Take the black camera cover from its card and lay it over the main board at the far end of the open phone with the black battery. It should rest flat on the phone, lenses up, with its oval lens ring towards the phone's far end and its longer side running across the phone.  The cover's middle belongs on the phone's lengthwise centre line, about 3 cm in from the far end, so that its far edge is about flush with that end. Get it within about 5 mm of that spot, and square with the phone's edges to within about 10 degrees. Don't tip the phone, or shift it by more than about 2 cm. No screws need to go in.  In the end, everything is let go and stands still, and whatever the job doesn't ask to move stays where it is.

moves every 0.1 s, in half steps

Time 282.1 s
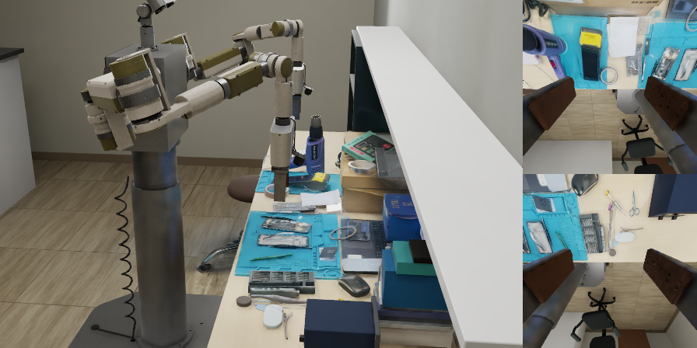C520 R515638603499600502488502401084 L533638791500600499492499400084

R507508513
R517512531
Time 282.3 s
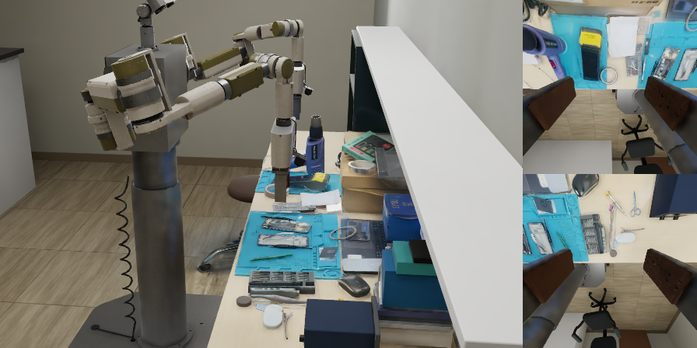C520 R516639605500600502488502401084 L533638791500600499492499400084

R529528553498500500500
R539542573498502498500
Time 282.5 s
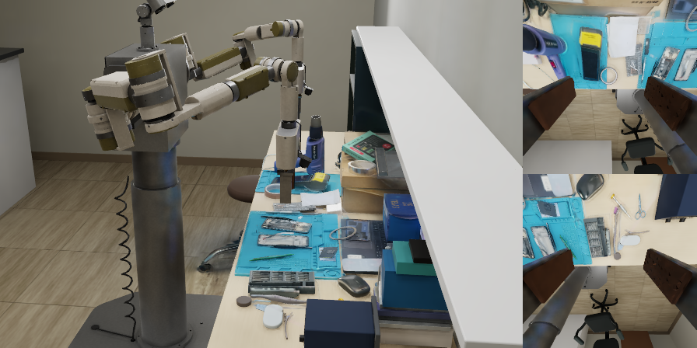C520 R520643611500600502486502401084 L533638791500600499492499400084

R544554586498502498500
R549564592498504498500
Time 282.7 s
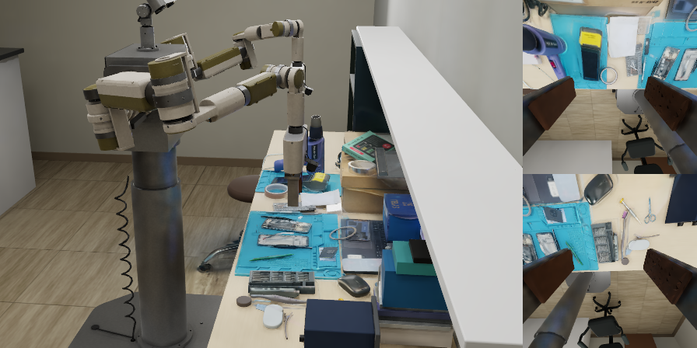C520 R526649620502600501484502401084 L533638791500600499492499400084

R547570594498508496500
R545574594498508496500
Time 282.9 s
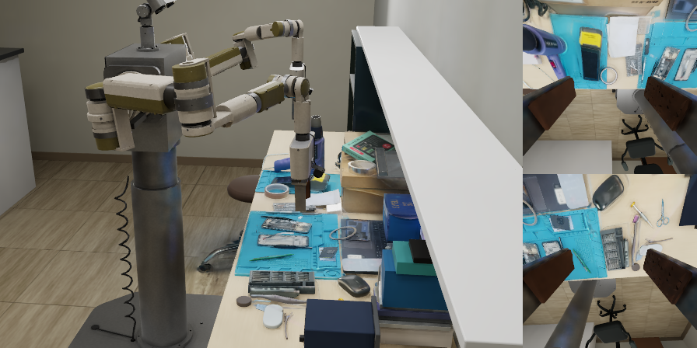C520 R531657629504600501480501402084 L533638791500600499492499400084

R545578592498508496500
R545580590497510494500
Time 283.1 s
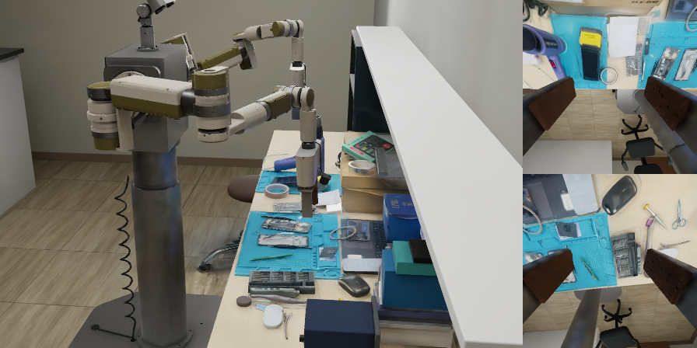C520 R537666639506600500475501403084 L533638791500600499492499400084

R541582589497508494500
R540586585498508496500
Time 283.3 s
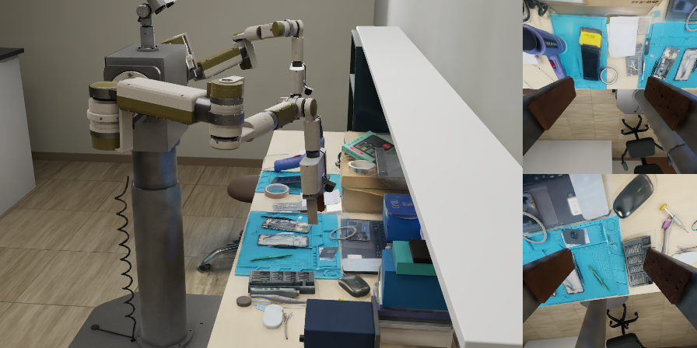C520 R541672645508600499472501404084 L533638791500600499492499400084

R538592583498506496500
R534592579498504498500
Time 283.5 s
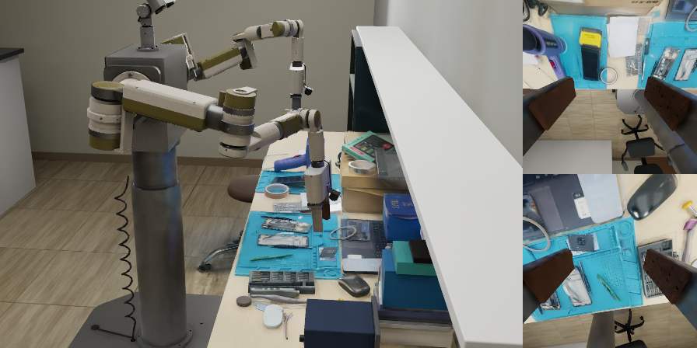C520 R546682653510599498469501405084 L533638791500600499492499400084

R529586568
R524580562500500500500
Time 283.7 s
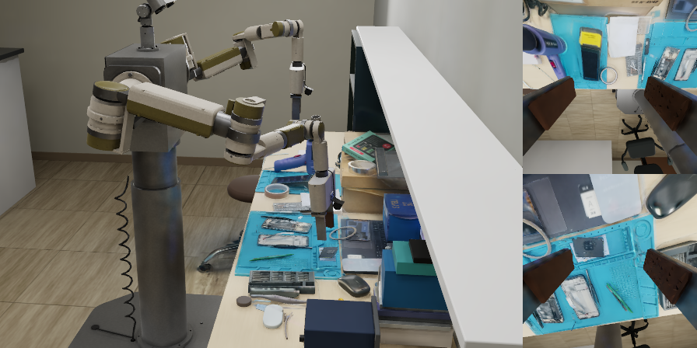C520 R550694661510599498467501406084 L533638791500600499492499400084

R519568548
R512558537
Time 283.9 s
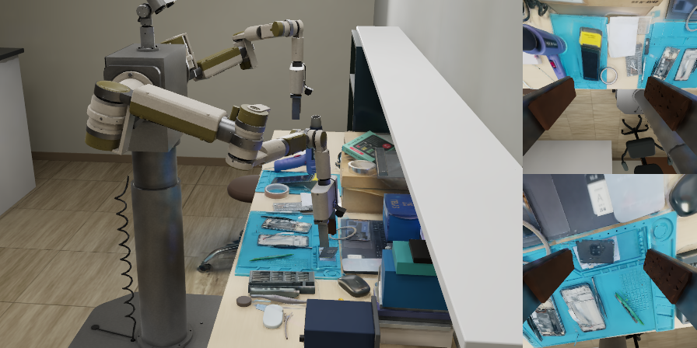C520 R553702666510599498467501406084 L533638791500600499492499400084

R506542526
R502528520
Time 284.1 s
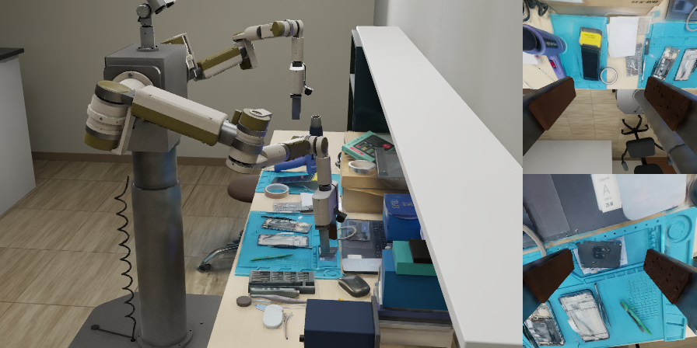C520 R553706668510599498467501406084 L533638791500600499492499400084

R501512512
R499500506
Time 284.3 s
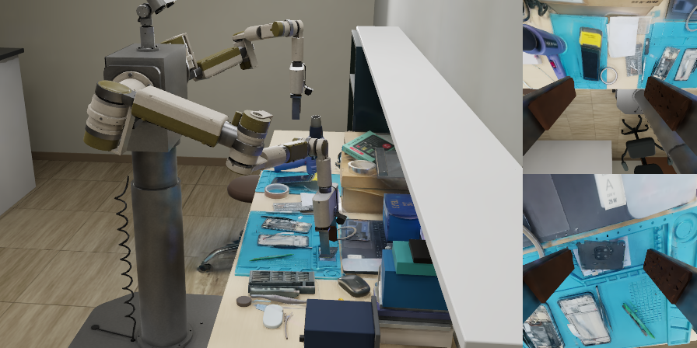C520 R553707668510599498467501406084 L533638791500600499492499400084

R500496504
R500496504
R500496504
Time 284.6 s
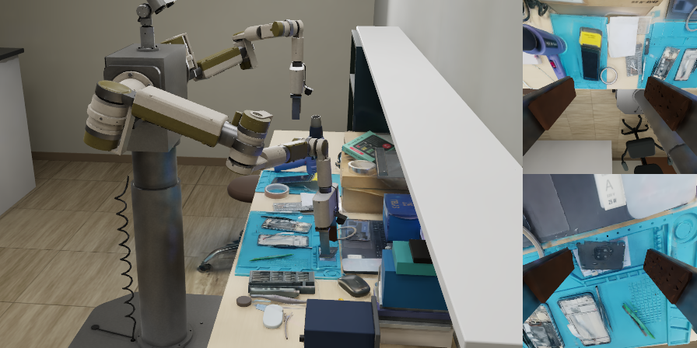C520 R553707668510599498467501406084 L533638791500600499492499400084

R500496504
hold
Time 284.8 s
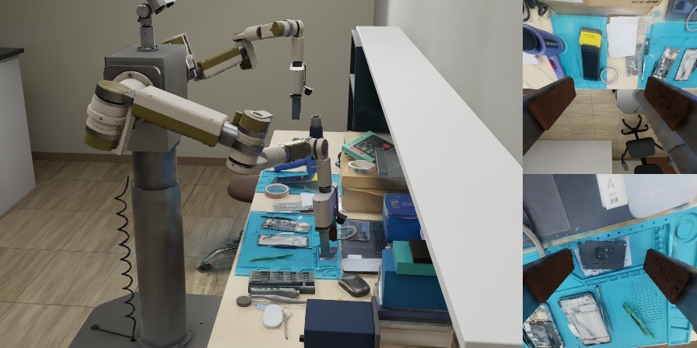C520 R553707669510599498467501405084 L533638791500600499492499400084

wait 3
R498506504500496500500
R497512508500492500500
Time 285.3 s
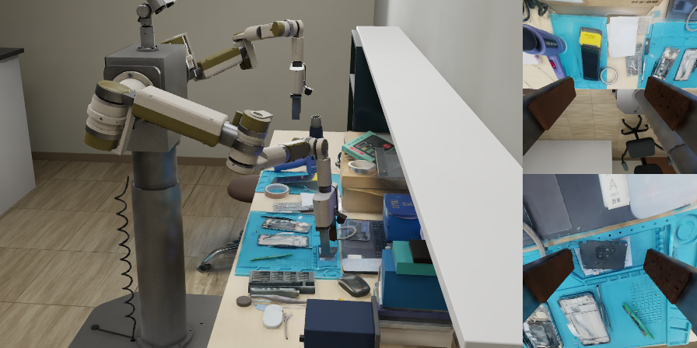C520 R553708669510599498470501405084 L533638791500600499492499400084

R495514509502490500500
R495518511502488500500
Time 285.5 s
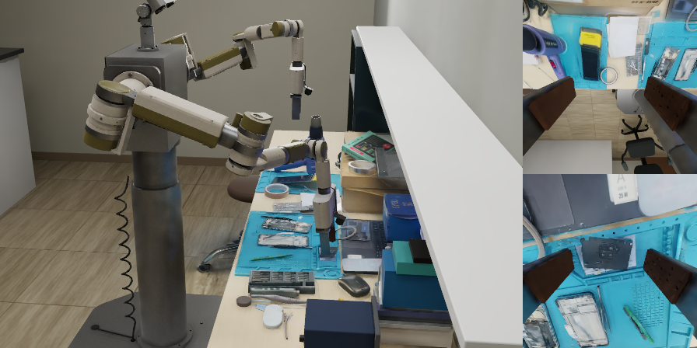C520 R553709671511599499474502404084 L533638791500600499492499400084

R497516506502490498500
R495514509502492500500
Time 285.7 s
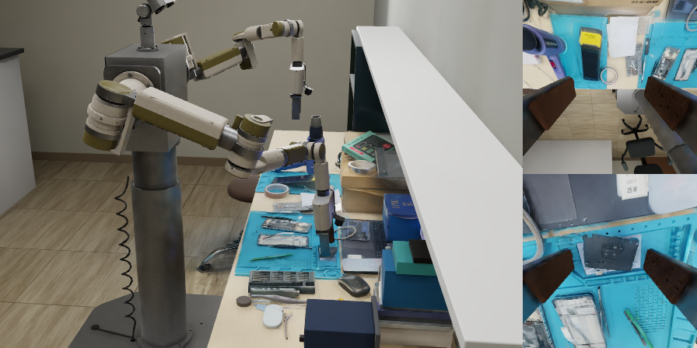C520 R553711672511599500478503403084 L533638791500600499492499400084

R496512504
R498510502
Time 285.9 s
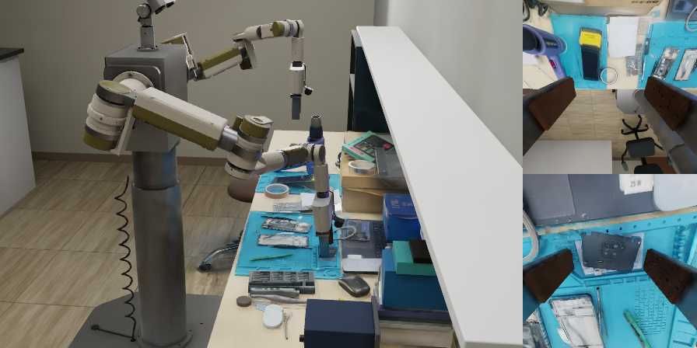C520 R552712672511599500478503402084 L533638791500600499492499400084

R498508500
R500506500
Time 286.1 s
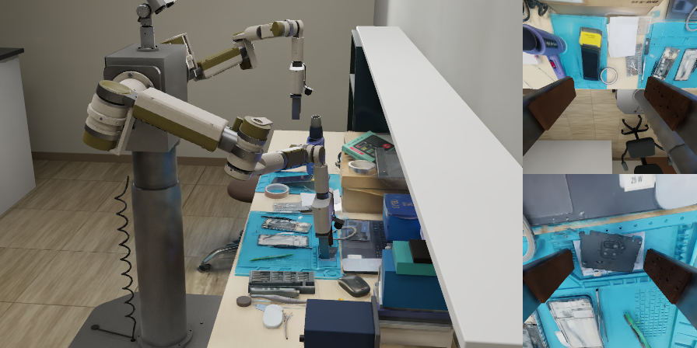C520 R552713672511599500478503402084 L533638791500600499492499400084

R500506500
R500506500
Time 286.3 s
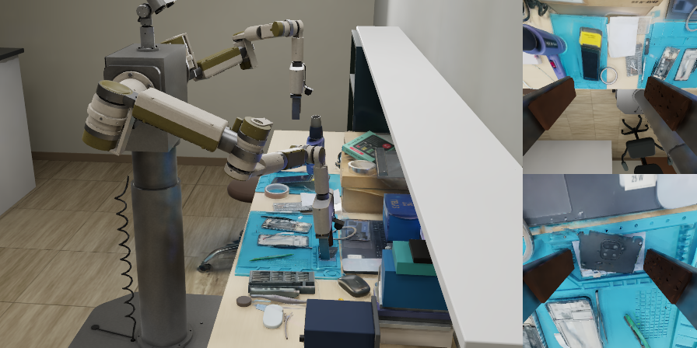C520 R552713671511599500478503402084 L533638791500600499492499400084

R500502500500500500476
R500500500500500500476
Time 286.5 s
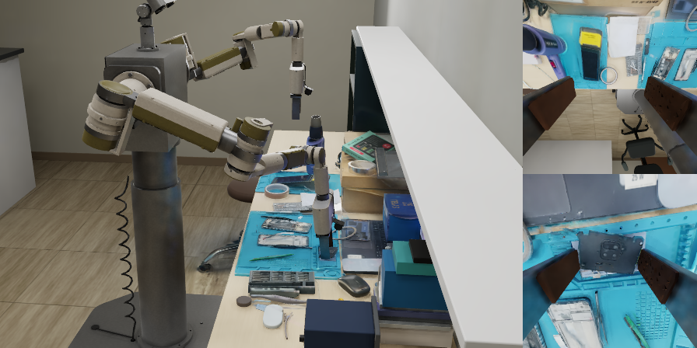C520 R552714671511599500478503402070 L533638791500600499492499400084

R500500500500500500491
R500500500500500500491
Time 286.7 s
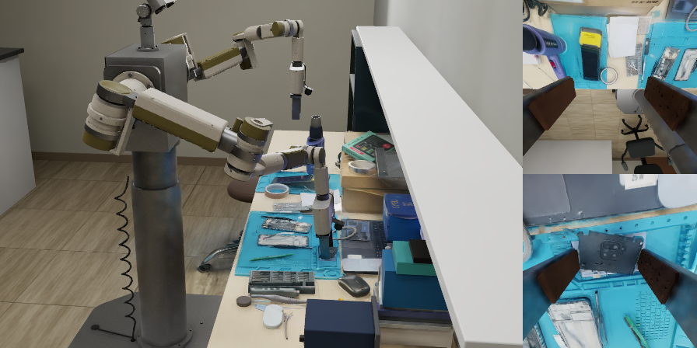C520 R552714671511599500478503402070 L533638791500600499492499400084

R500500500500500500491
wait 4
R502484502
R506466503
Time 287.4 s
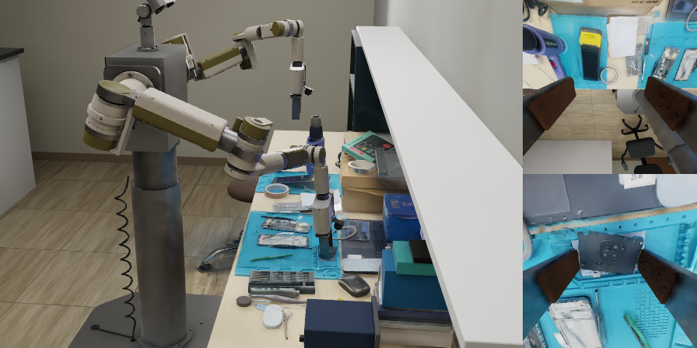C520 R552712671510599500478503402070 L533638791500600499492499400084

R502444524
R494428545
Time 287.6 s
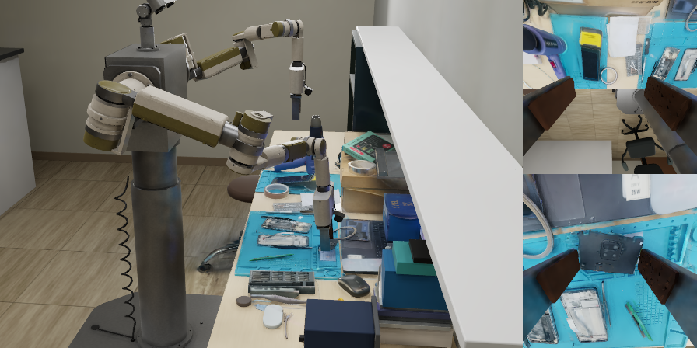C520 R552708673510599500478502402070 L533638791500600499492499400084

R479440572500496502490
R466456590
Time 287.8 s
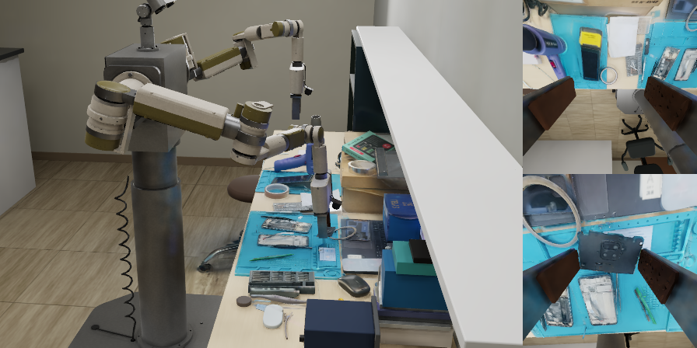C520 R549700683509600500479502402070 L533638791500600499492499400084

R457476599498496504490
R452492603498496504490
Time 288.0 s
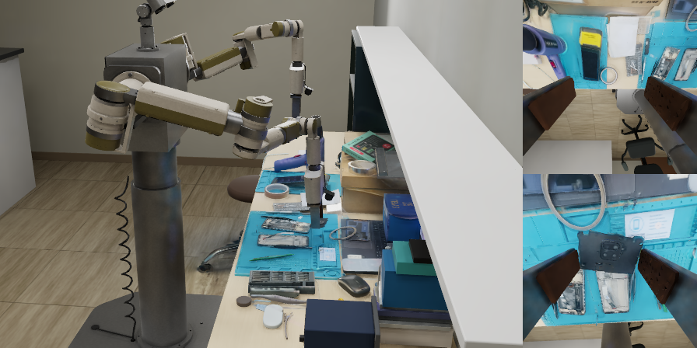C520 R545698694508600500481501402070 L533638791500600499492499400084

R455510597500498504490
R458524588
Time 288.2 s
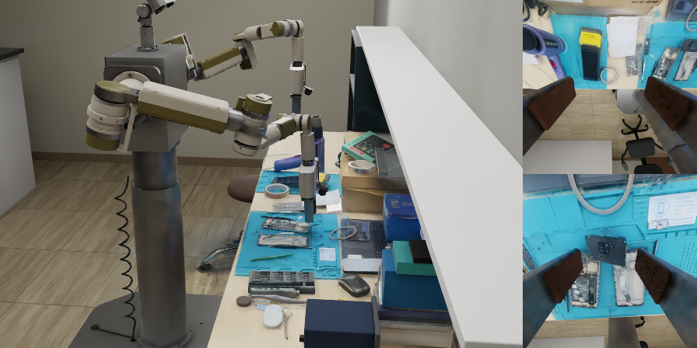C520 R541698701507600500481501402063 L533638791500600499492499400084

R466530570
R471532555
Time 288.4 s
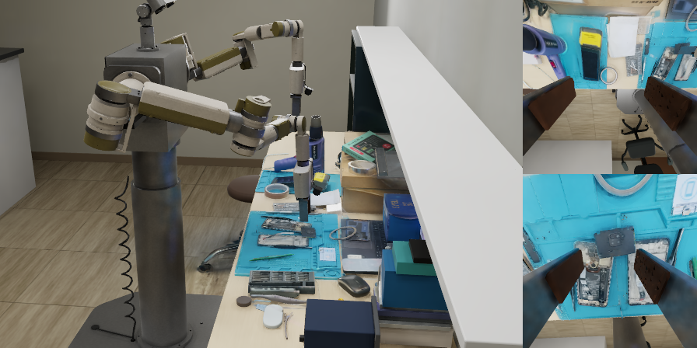C520 R537702710507600500482501402060 L533638791500600499492499400084

R480528538
R500500500
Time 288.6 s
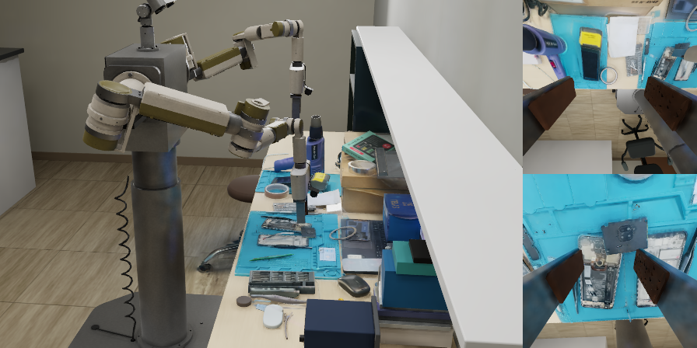C520 R536704713506600500482501402060 L533638791500600499492499400084

R500500500
R501506506
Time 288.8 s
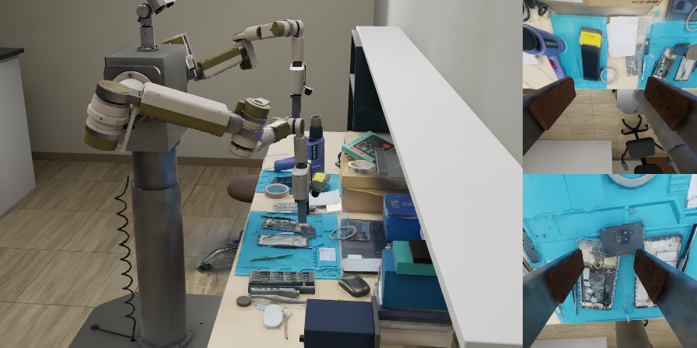C520 R537704712507600500481501402059 L533638791500600499492499400084

R498502502
hold
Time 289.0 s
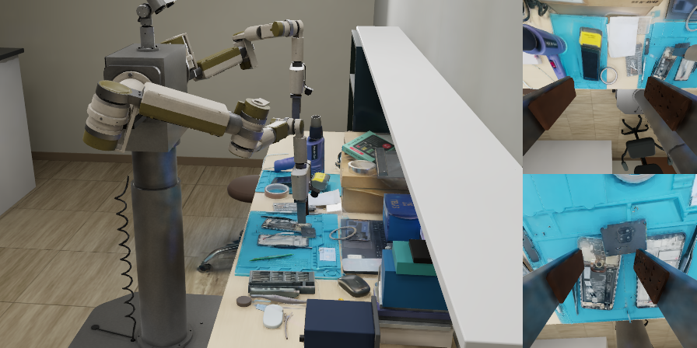C520 R536704713507600500481501402059 L533638791500600499492499400084

hold
hold
hold
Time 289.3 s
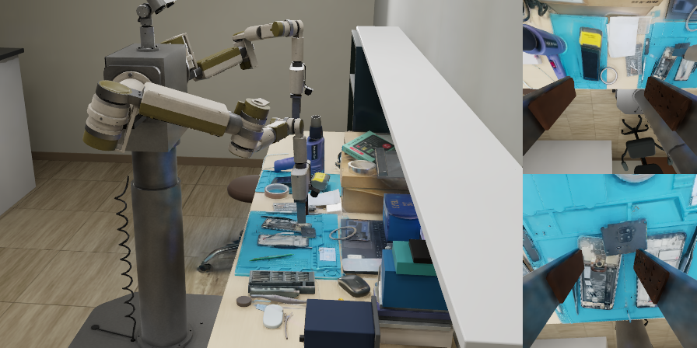C520 R536704713507600500481501402059 L533638791500600499492499400084

R515504489502492502520
R528510477503482506520
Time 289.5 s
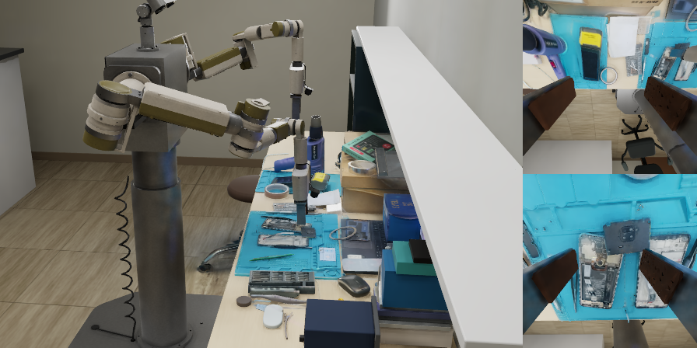C520 R537705712504600501487502401077 L533638791500600499492499400084

R535522470505476508505
R539532468507470509500
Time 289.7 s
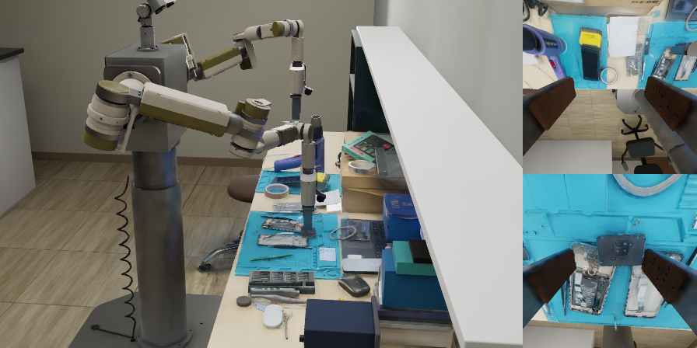C520 R541708709501600504498504400079 L533638791500600499492499400084

R524530478503482506500
R509526491
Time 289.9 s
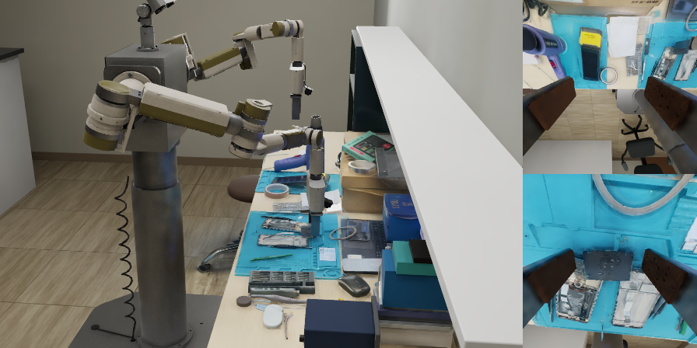C520 R544711706500600504502504400079 L533638791500600499492499400084

R500516498
R496504500
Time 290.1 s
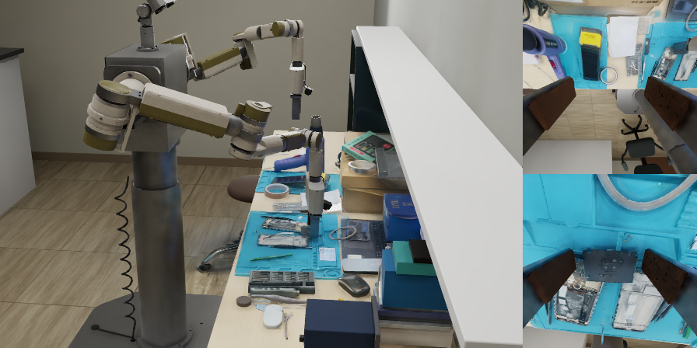C520 R544712706500600504502504400079 L533638791500600499492499400084

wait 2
R502502500
R502504500
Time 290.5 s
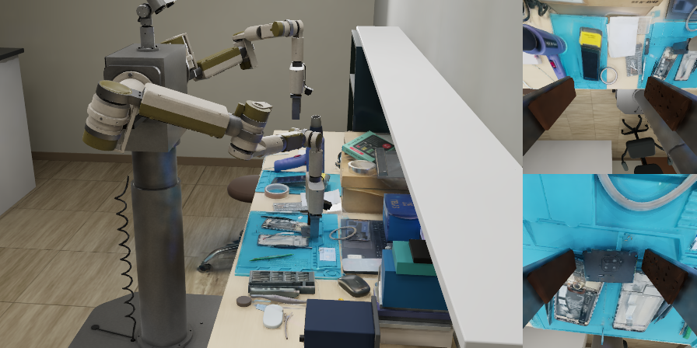C520 R544712706500600504502504400079 L533638791500600499492499400084

R500504500502502500500
R502504500
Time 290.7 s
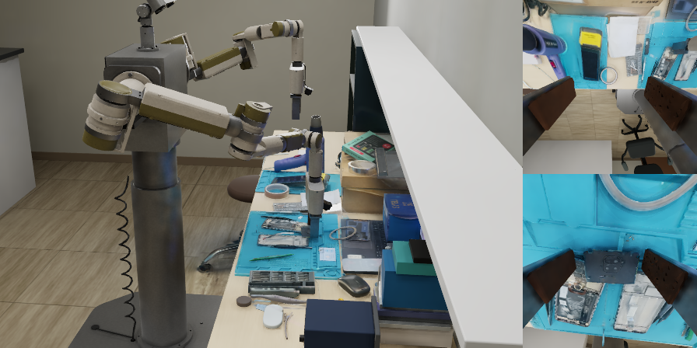C520 R544713707500600505502505400079 L533638791500600499492499400084

R502506500500500502500
R502506500
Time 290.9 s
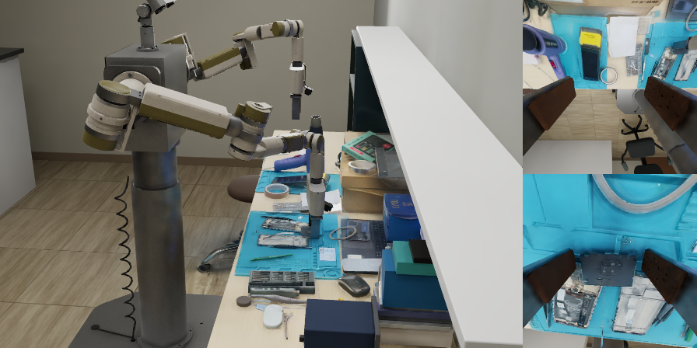C520 R545713706499600505501505400079 L533638791500600499492499400084

R502504498
R500504500
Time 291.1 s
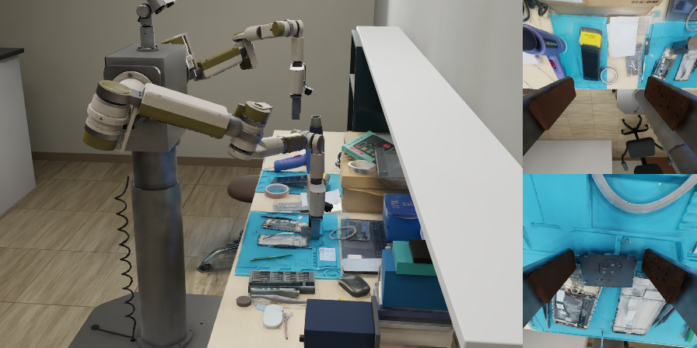C520 R545714706499600505501505400079 L533638791500600499492499400084

R502504500
R500506500
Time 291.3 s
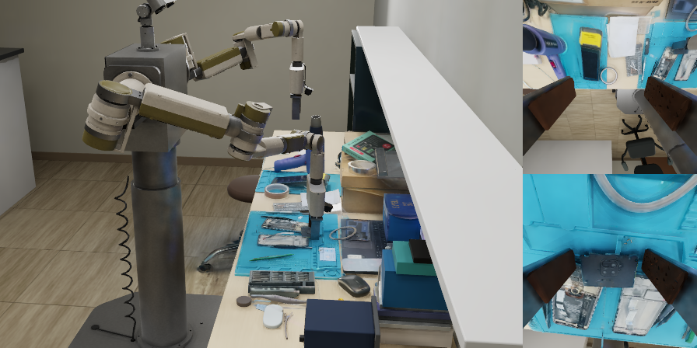C520 R545714706499600505501505400079 L533638791500600499492499400084

R500500500
R500500500
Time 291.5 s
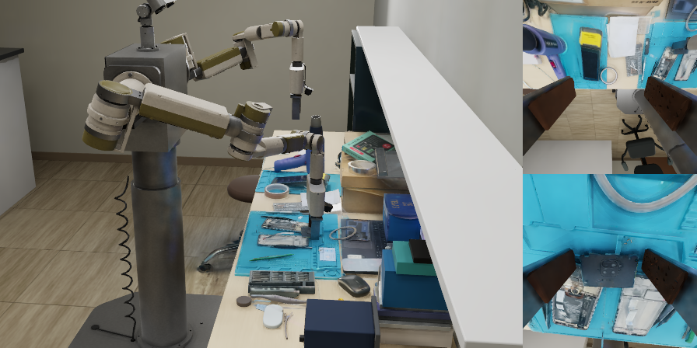C520 R545714706499600505501505400079 L533638791500600499492499400084

R500502500
R500498498
R500496498
hold
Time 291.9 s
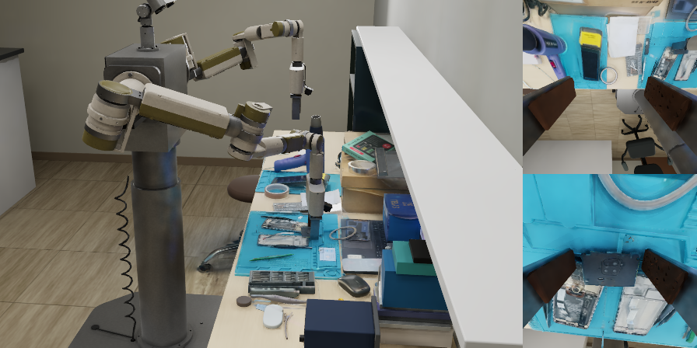C520 R544714707499600505502505400079 L533638791500600499492499400084

hold
hold
hold
R500502500
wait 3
R500506500
R500508500
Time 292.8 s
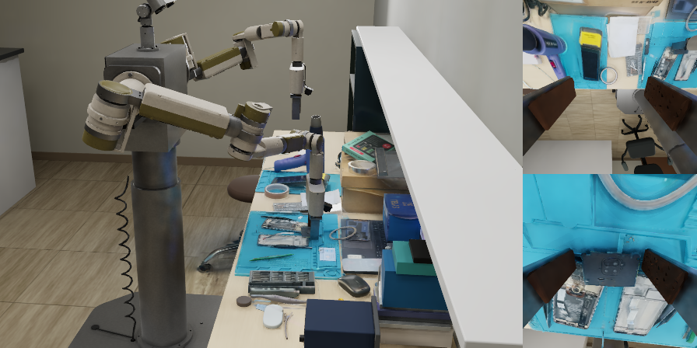C520 R544714707499600505502505400079 L533638791500600499492499400084

R500502500500500500480
R500500500500500500480
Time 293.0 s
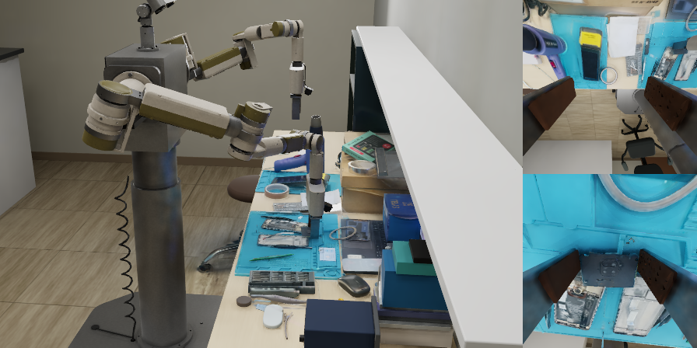C520 R544714707499600505502505400067 L533638791500600499492499400084

R500502500500500500493
R498502500500500500493
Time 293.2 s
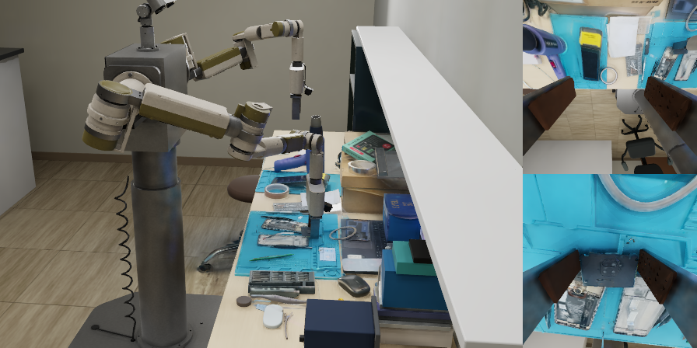C520 R544714707499600505502505400067 L533638791500600499492499400084

R498500500500500500493
hold
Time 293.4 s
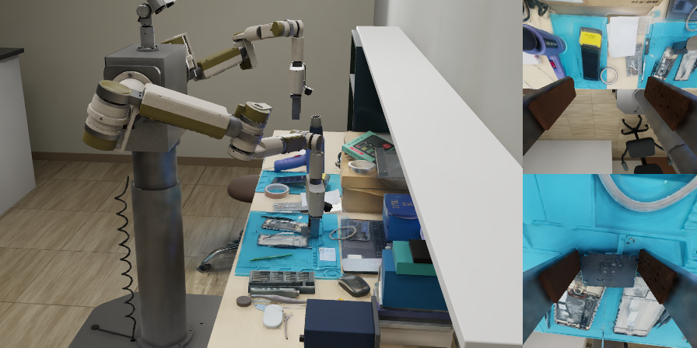C520 R544714707499600505502505400067 L533638791500600499492499400084

hold
hold
hold
R500500500
hold
R500498500
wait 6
R498486504
R497472506500502500490
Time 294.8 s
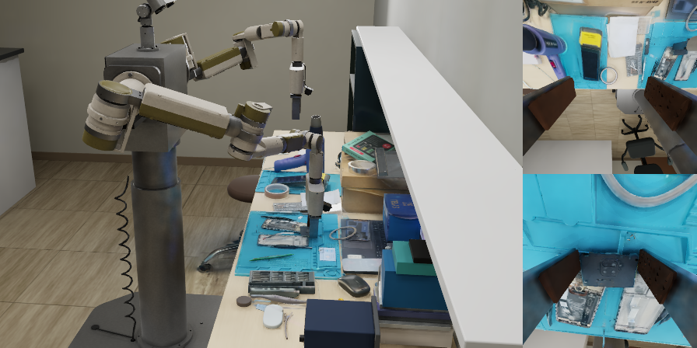C520 R543713707499600505501505400067 L533638791500600499492499400084

R492468517495522494490
R487470527493538489490
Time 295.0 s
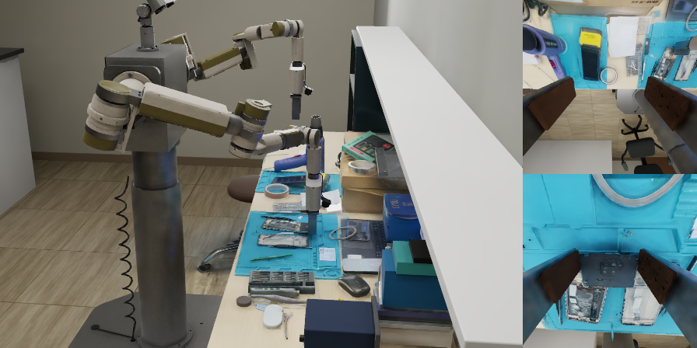C520 R543709708502600503488503401067 L533638791500600499492499400084

R483488534493534489490
R480506538493530491490
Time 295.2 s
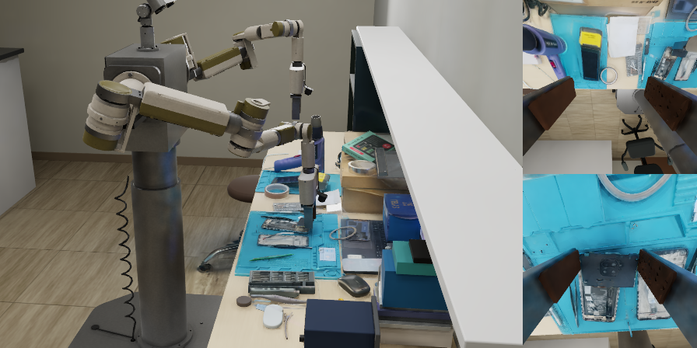C520 R542708712507600500476501403067 L533638791500600499492499400084

R486516525497514494490
R491520513
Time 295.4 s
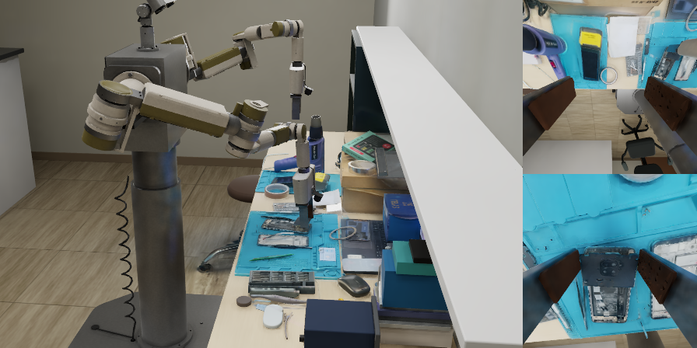C520 R540710715508600499473501404067 L533638791500600499492499400084

R498514502
R498508500
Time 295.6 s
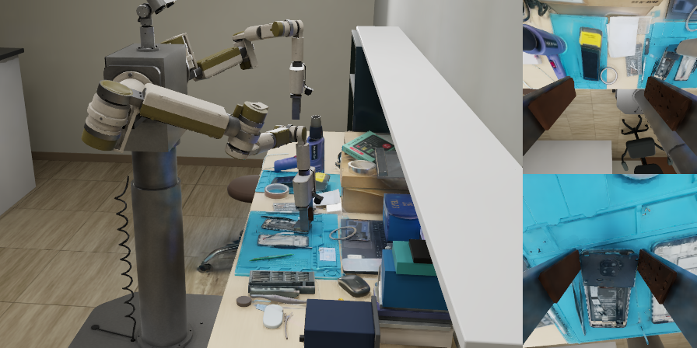C520 R540711715508600499472501404067 L533638791500600499492499400084

R498506500
R500506500
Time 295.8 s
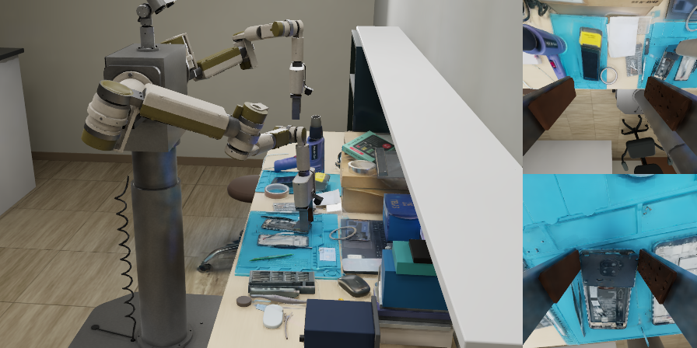C520 R540711715508600499472501404067 L533638791500600499492499400084

R500502500
hold
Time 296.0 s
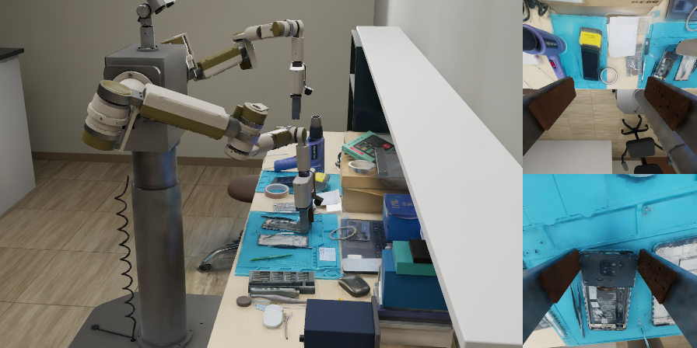C520 R540712714508600499472501404067 L533638791500600499492499400084

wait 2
R498500504
R497500506498500496490
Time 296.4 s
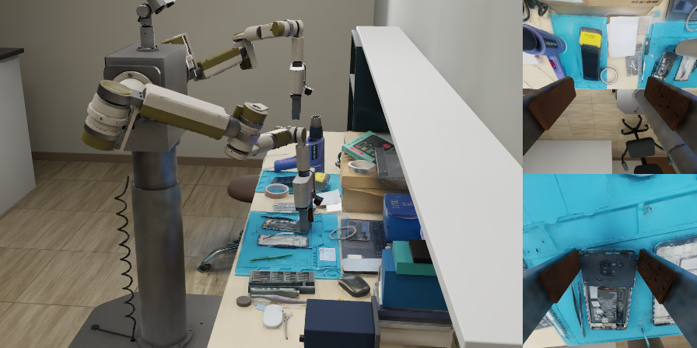C520 R540712715509600498472501404067 L533638791500600499492499400084

R496500504
R498502502
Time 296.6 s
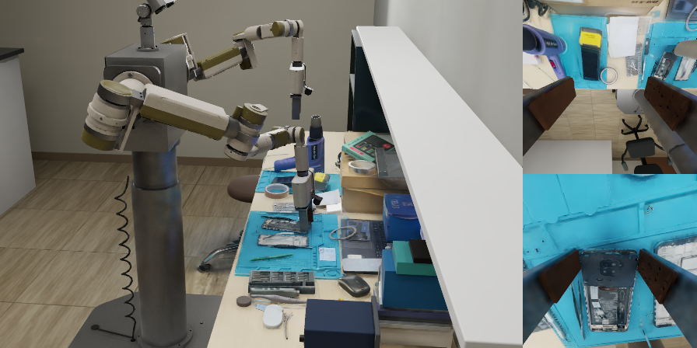C520 R540712715510599498473501404067 L533638791500600499492499400084

hold
hold
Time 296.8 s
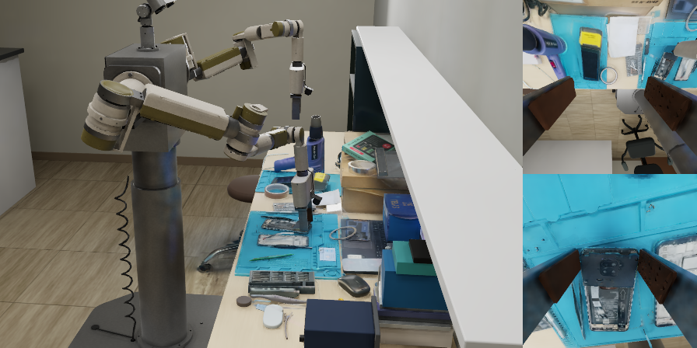C520 R539712716510599498473501404067 L533638791500600499492499400084

hold
hold
R500500500500498500517
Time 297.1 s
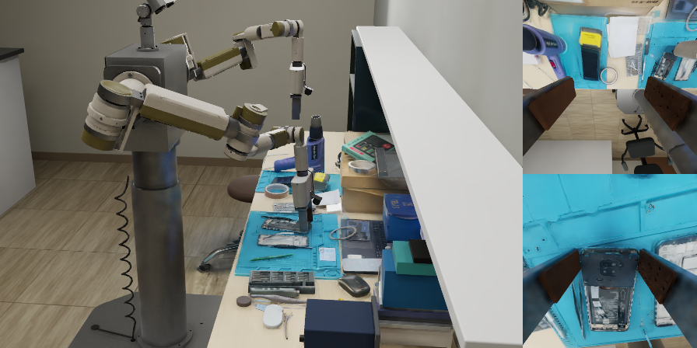C520 R539712716510599498473501404067 L533638791500600499492499400084

R500500500500498500517
R500500500500500500506
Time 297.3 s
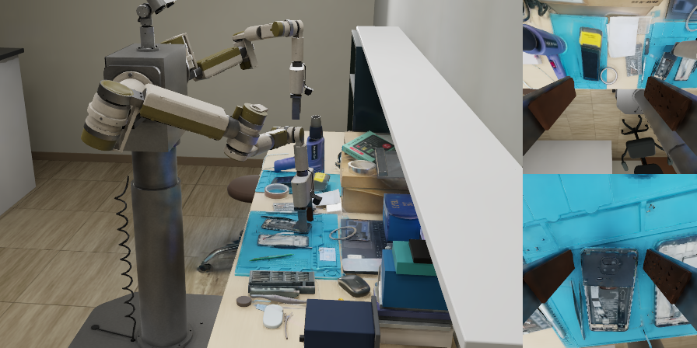C520 R539712716510599498473501404083 L533638791500600499492499400084

hold
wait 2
R500482498
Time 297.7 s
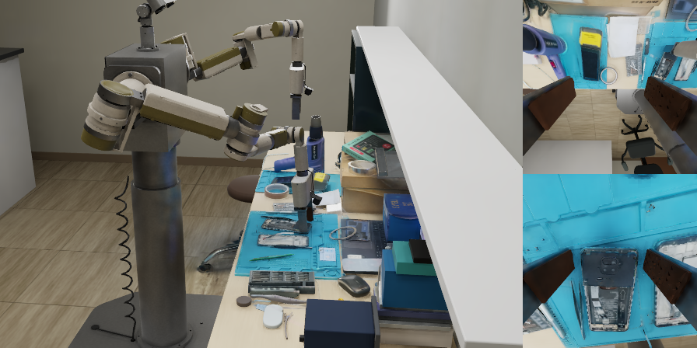C520 R539712716509600498473500404083 L533638791500600499492499400084

R500466498
R501440494
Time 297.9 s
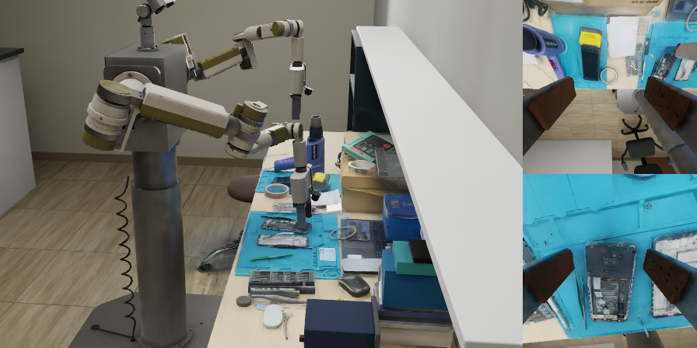C520 R538707716509600498474501404083 L533638791500600499492499400084

R499418490
R500420484
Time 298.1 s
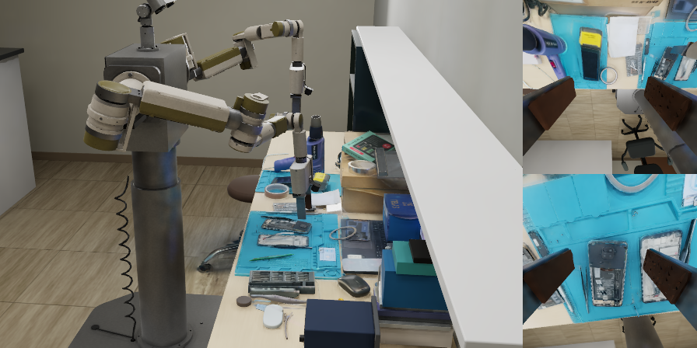C520 R538699715509600498474501404083 L533638791500600499492499400084

R500428480
R500444482
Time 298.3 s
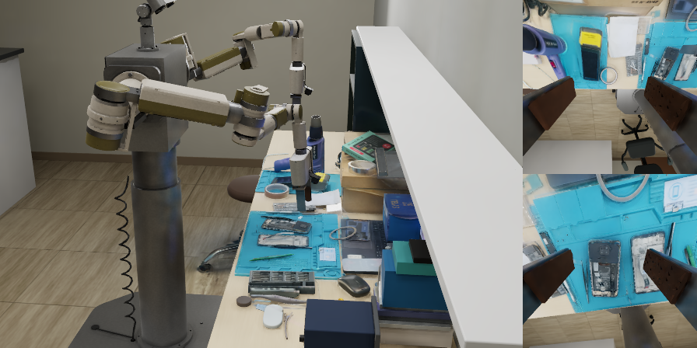C520 R537693713509600498474501404083 L533638791500600499492499400084

R503458486
R501478492
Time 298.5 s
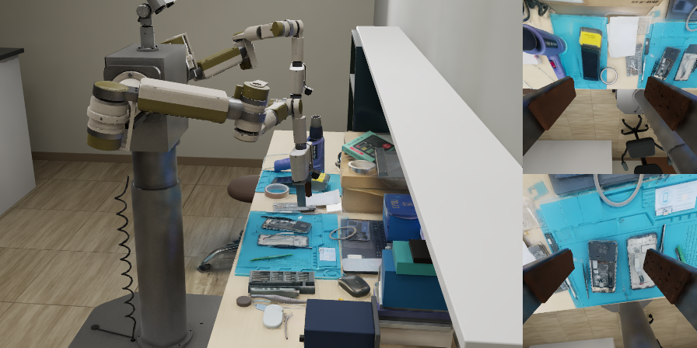C520 R537688712509600498474501404083 L533638791500600499492499400084

R502494498
hold
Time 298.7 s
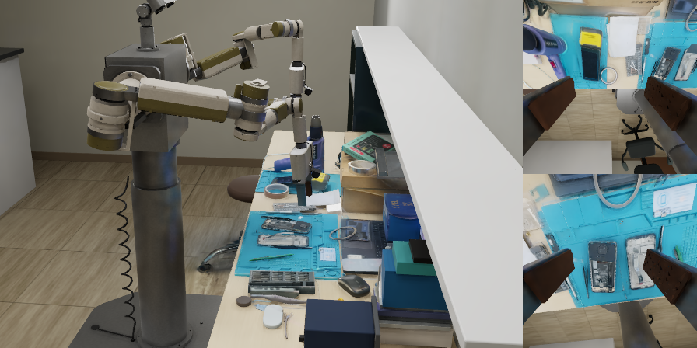C520 R538687711510600498474501404083 L533638791500600499492499400084

hold
hold
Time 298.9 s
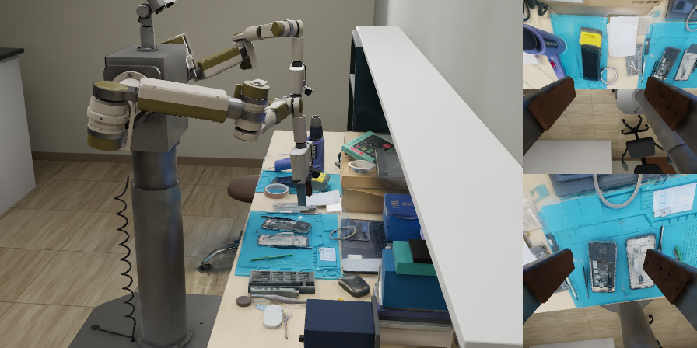C520 R538687711510600498474501404083 L533638791500600499492499400084

hold
hold
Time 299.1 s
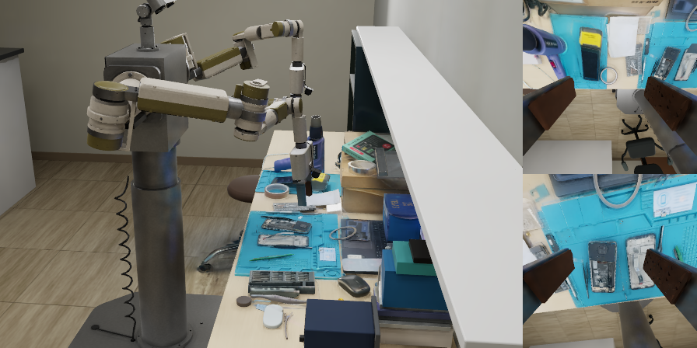C520 R538687711510600498474501404083 L533638791500600499492499400084

hold
hold
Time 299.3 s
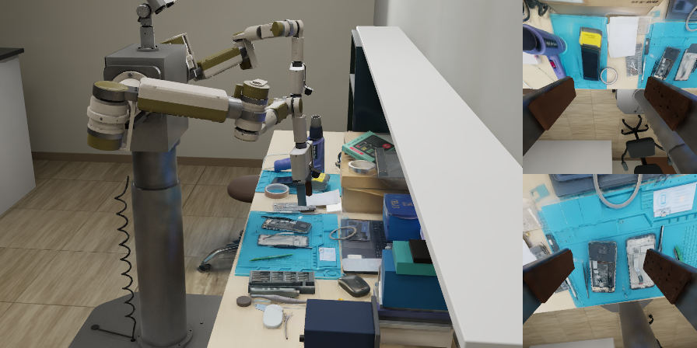C520 R538687711510600498473501404083 L533638791500600499492499400084

hold
hold
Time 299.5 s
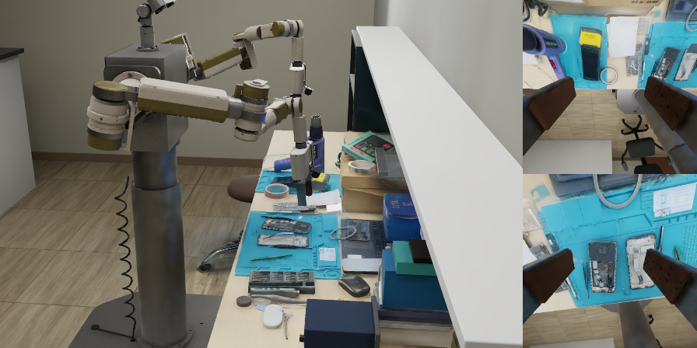C520 R538687711510600498473501404083 L533638791500600499492499400084

hold
hold
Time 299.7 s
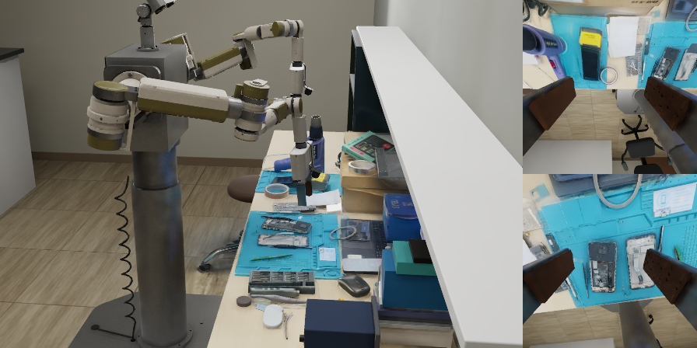C520 R538687711510600498473501404083 L533638791500600499492499400084

done
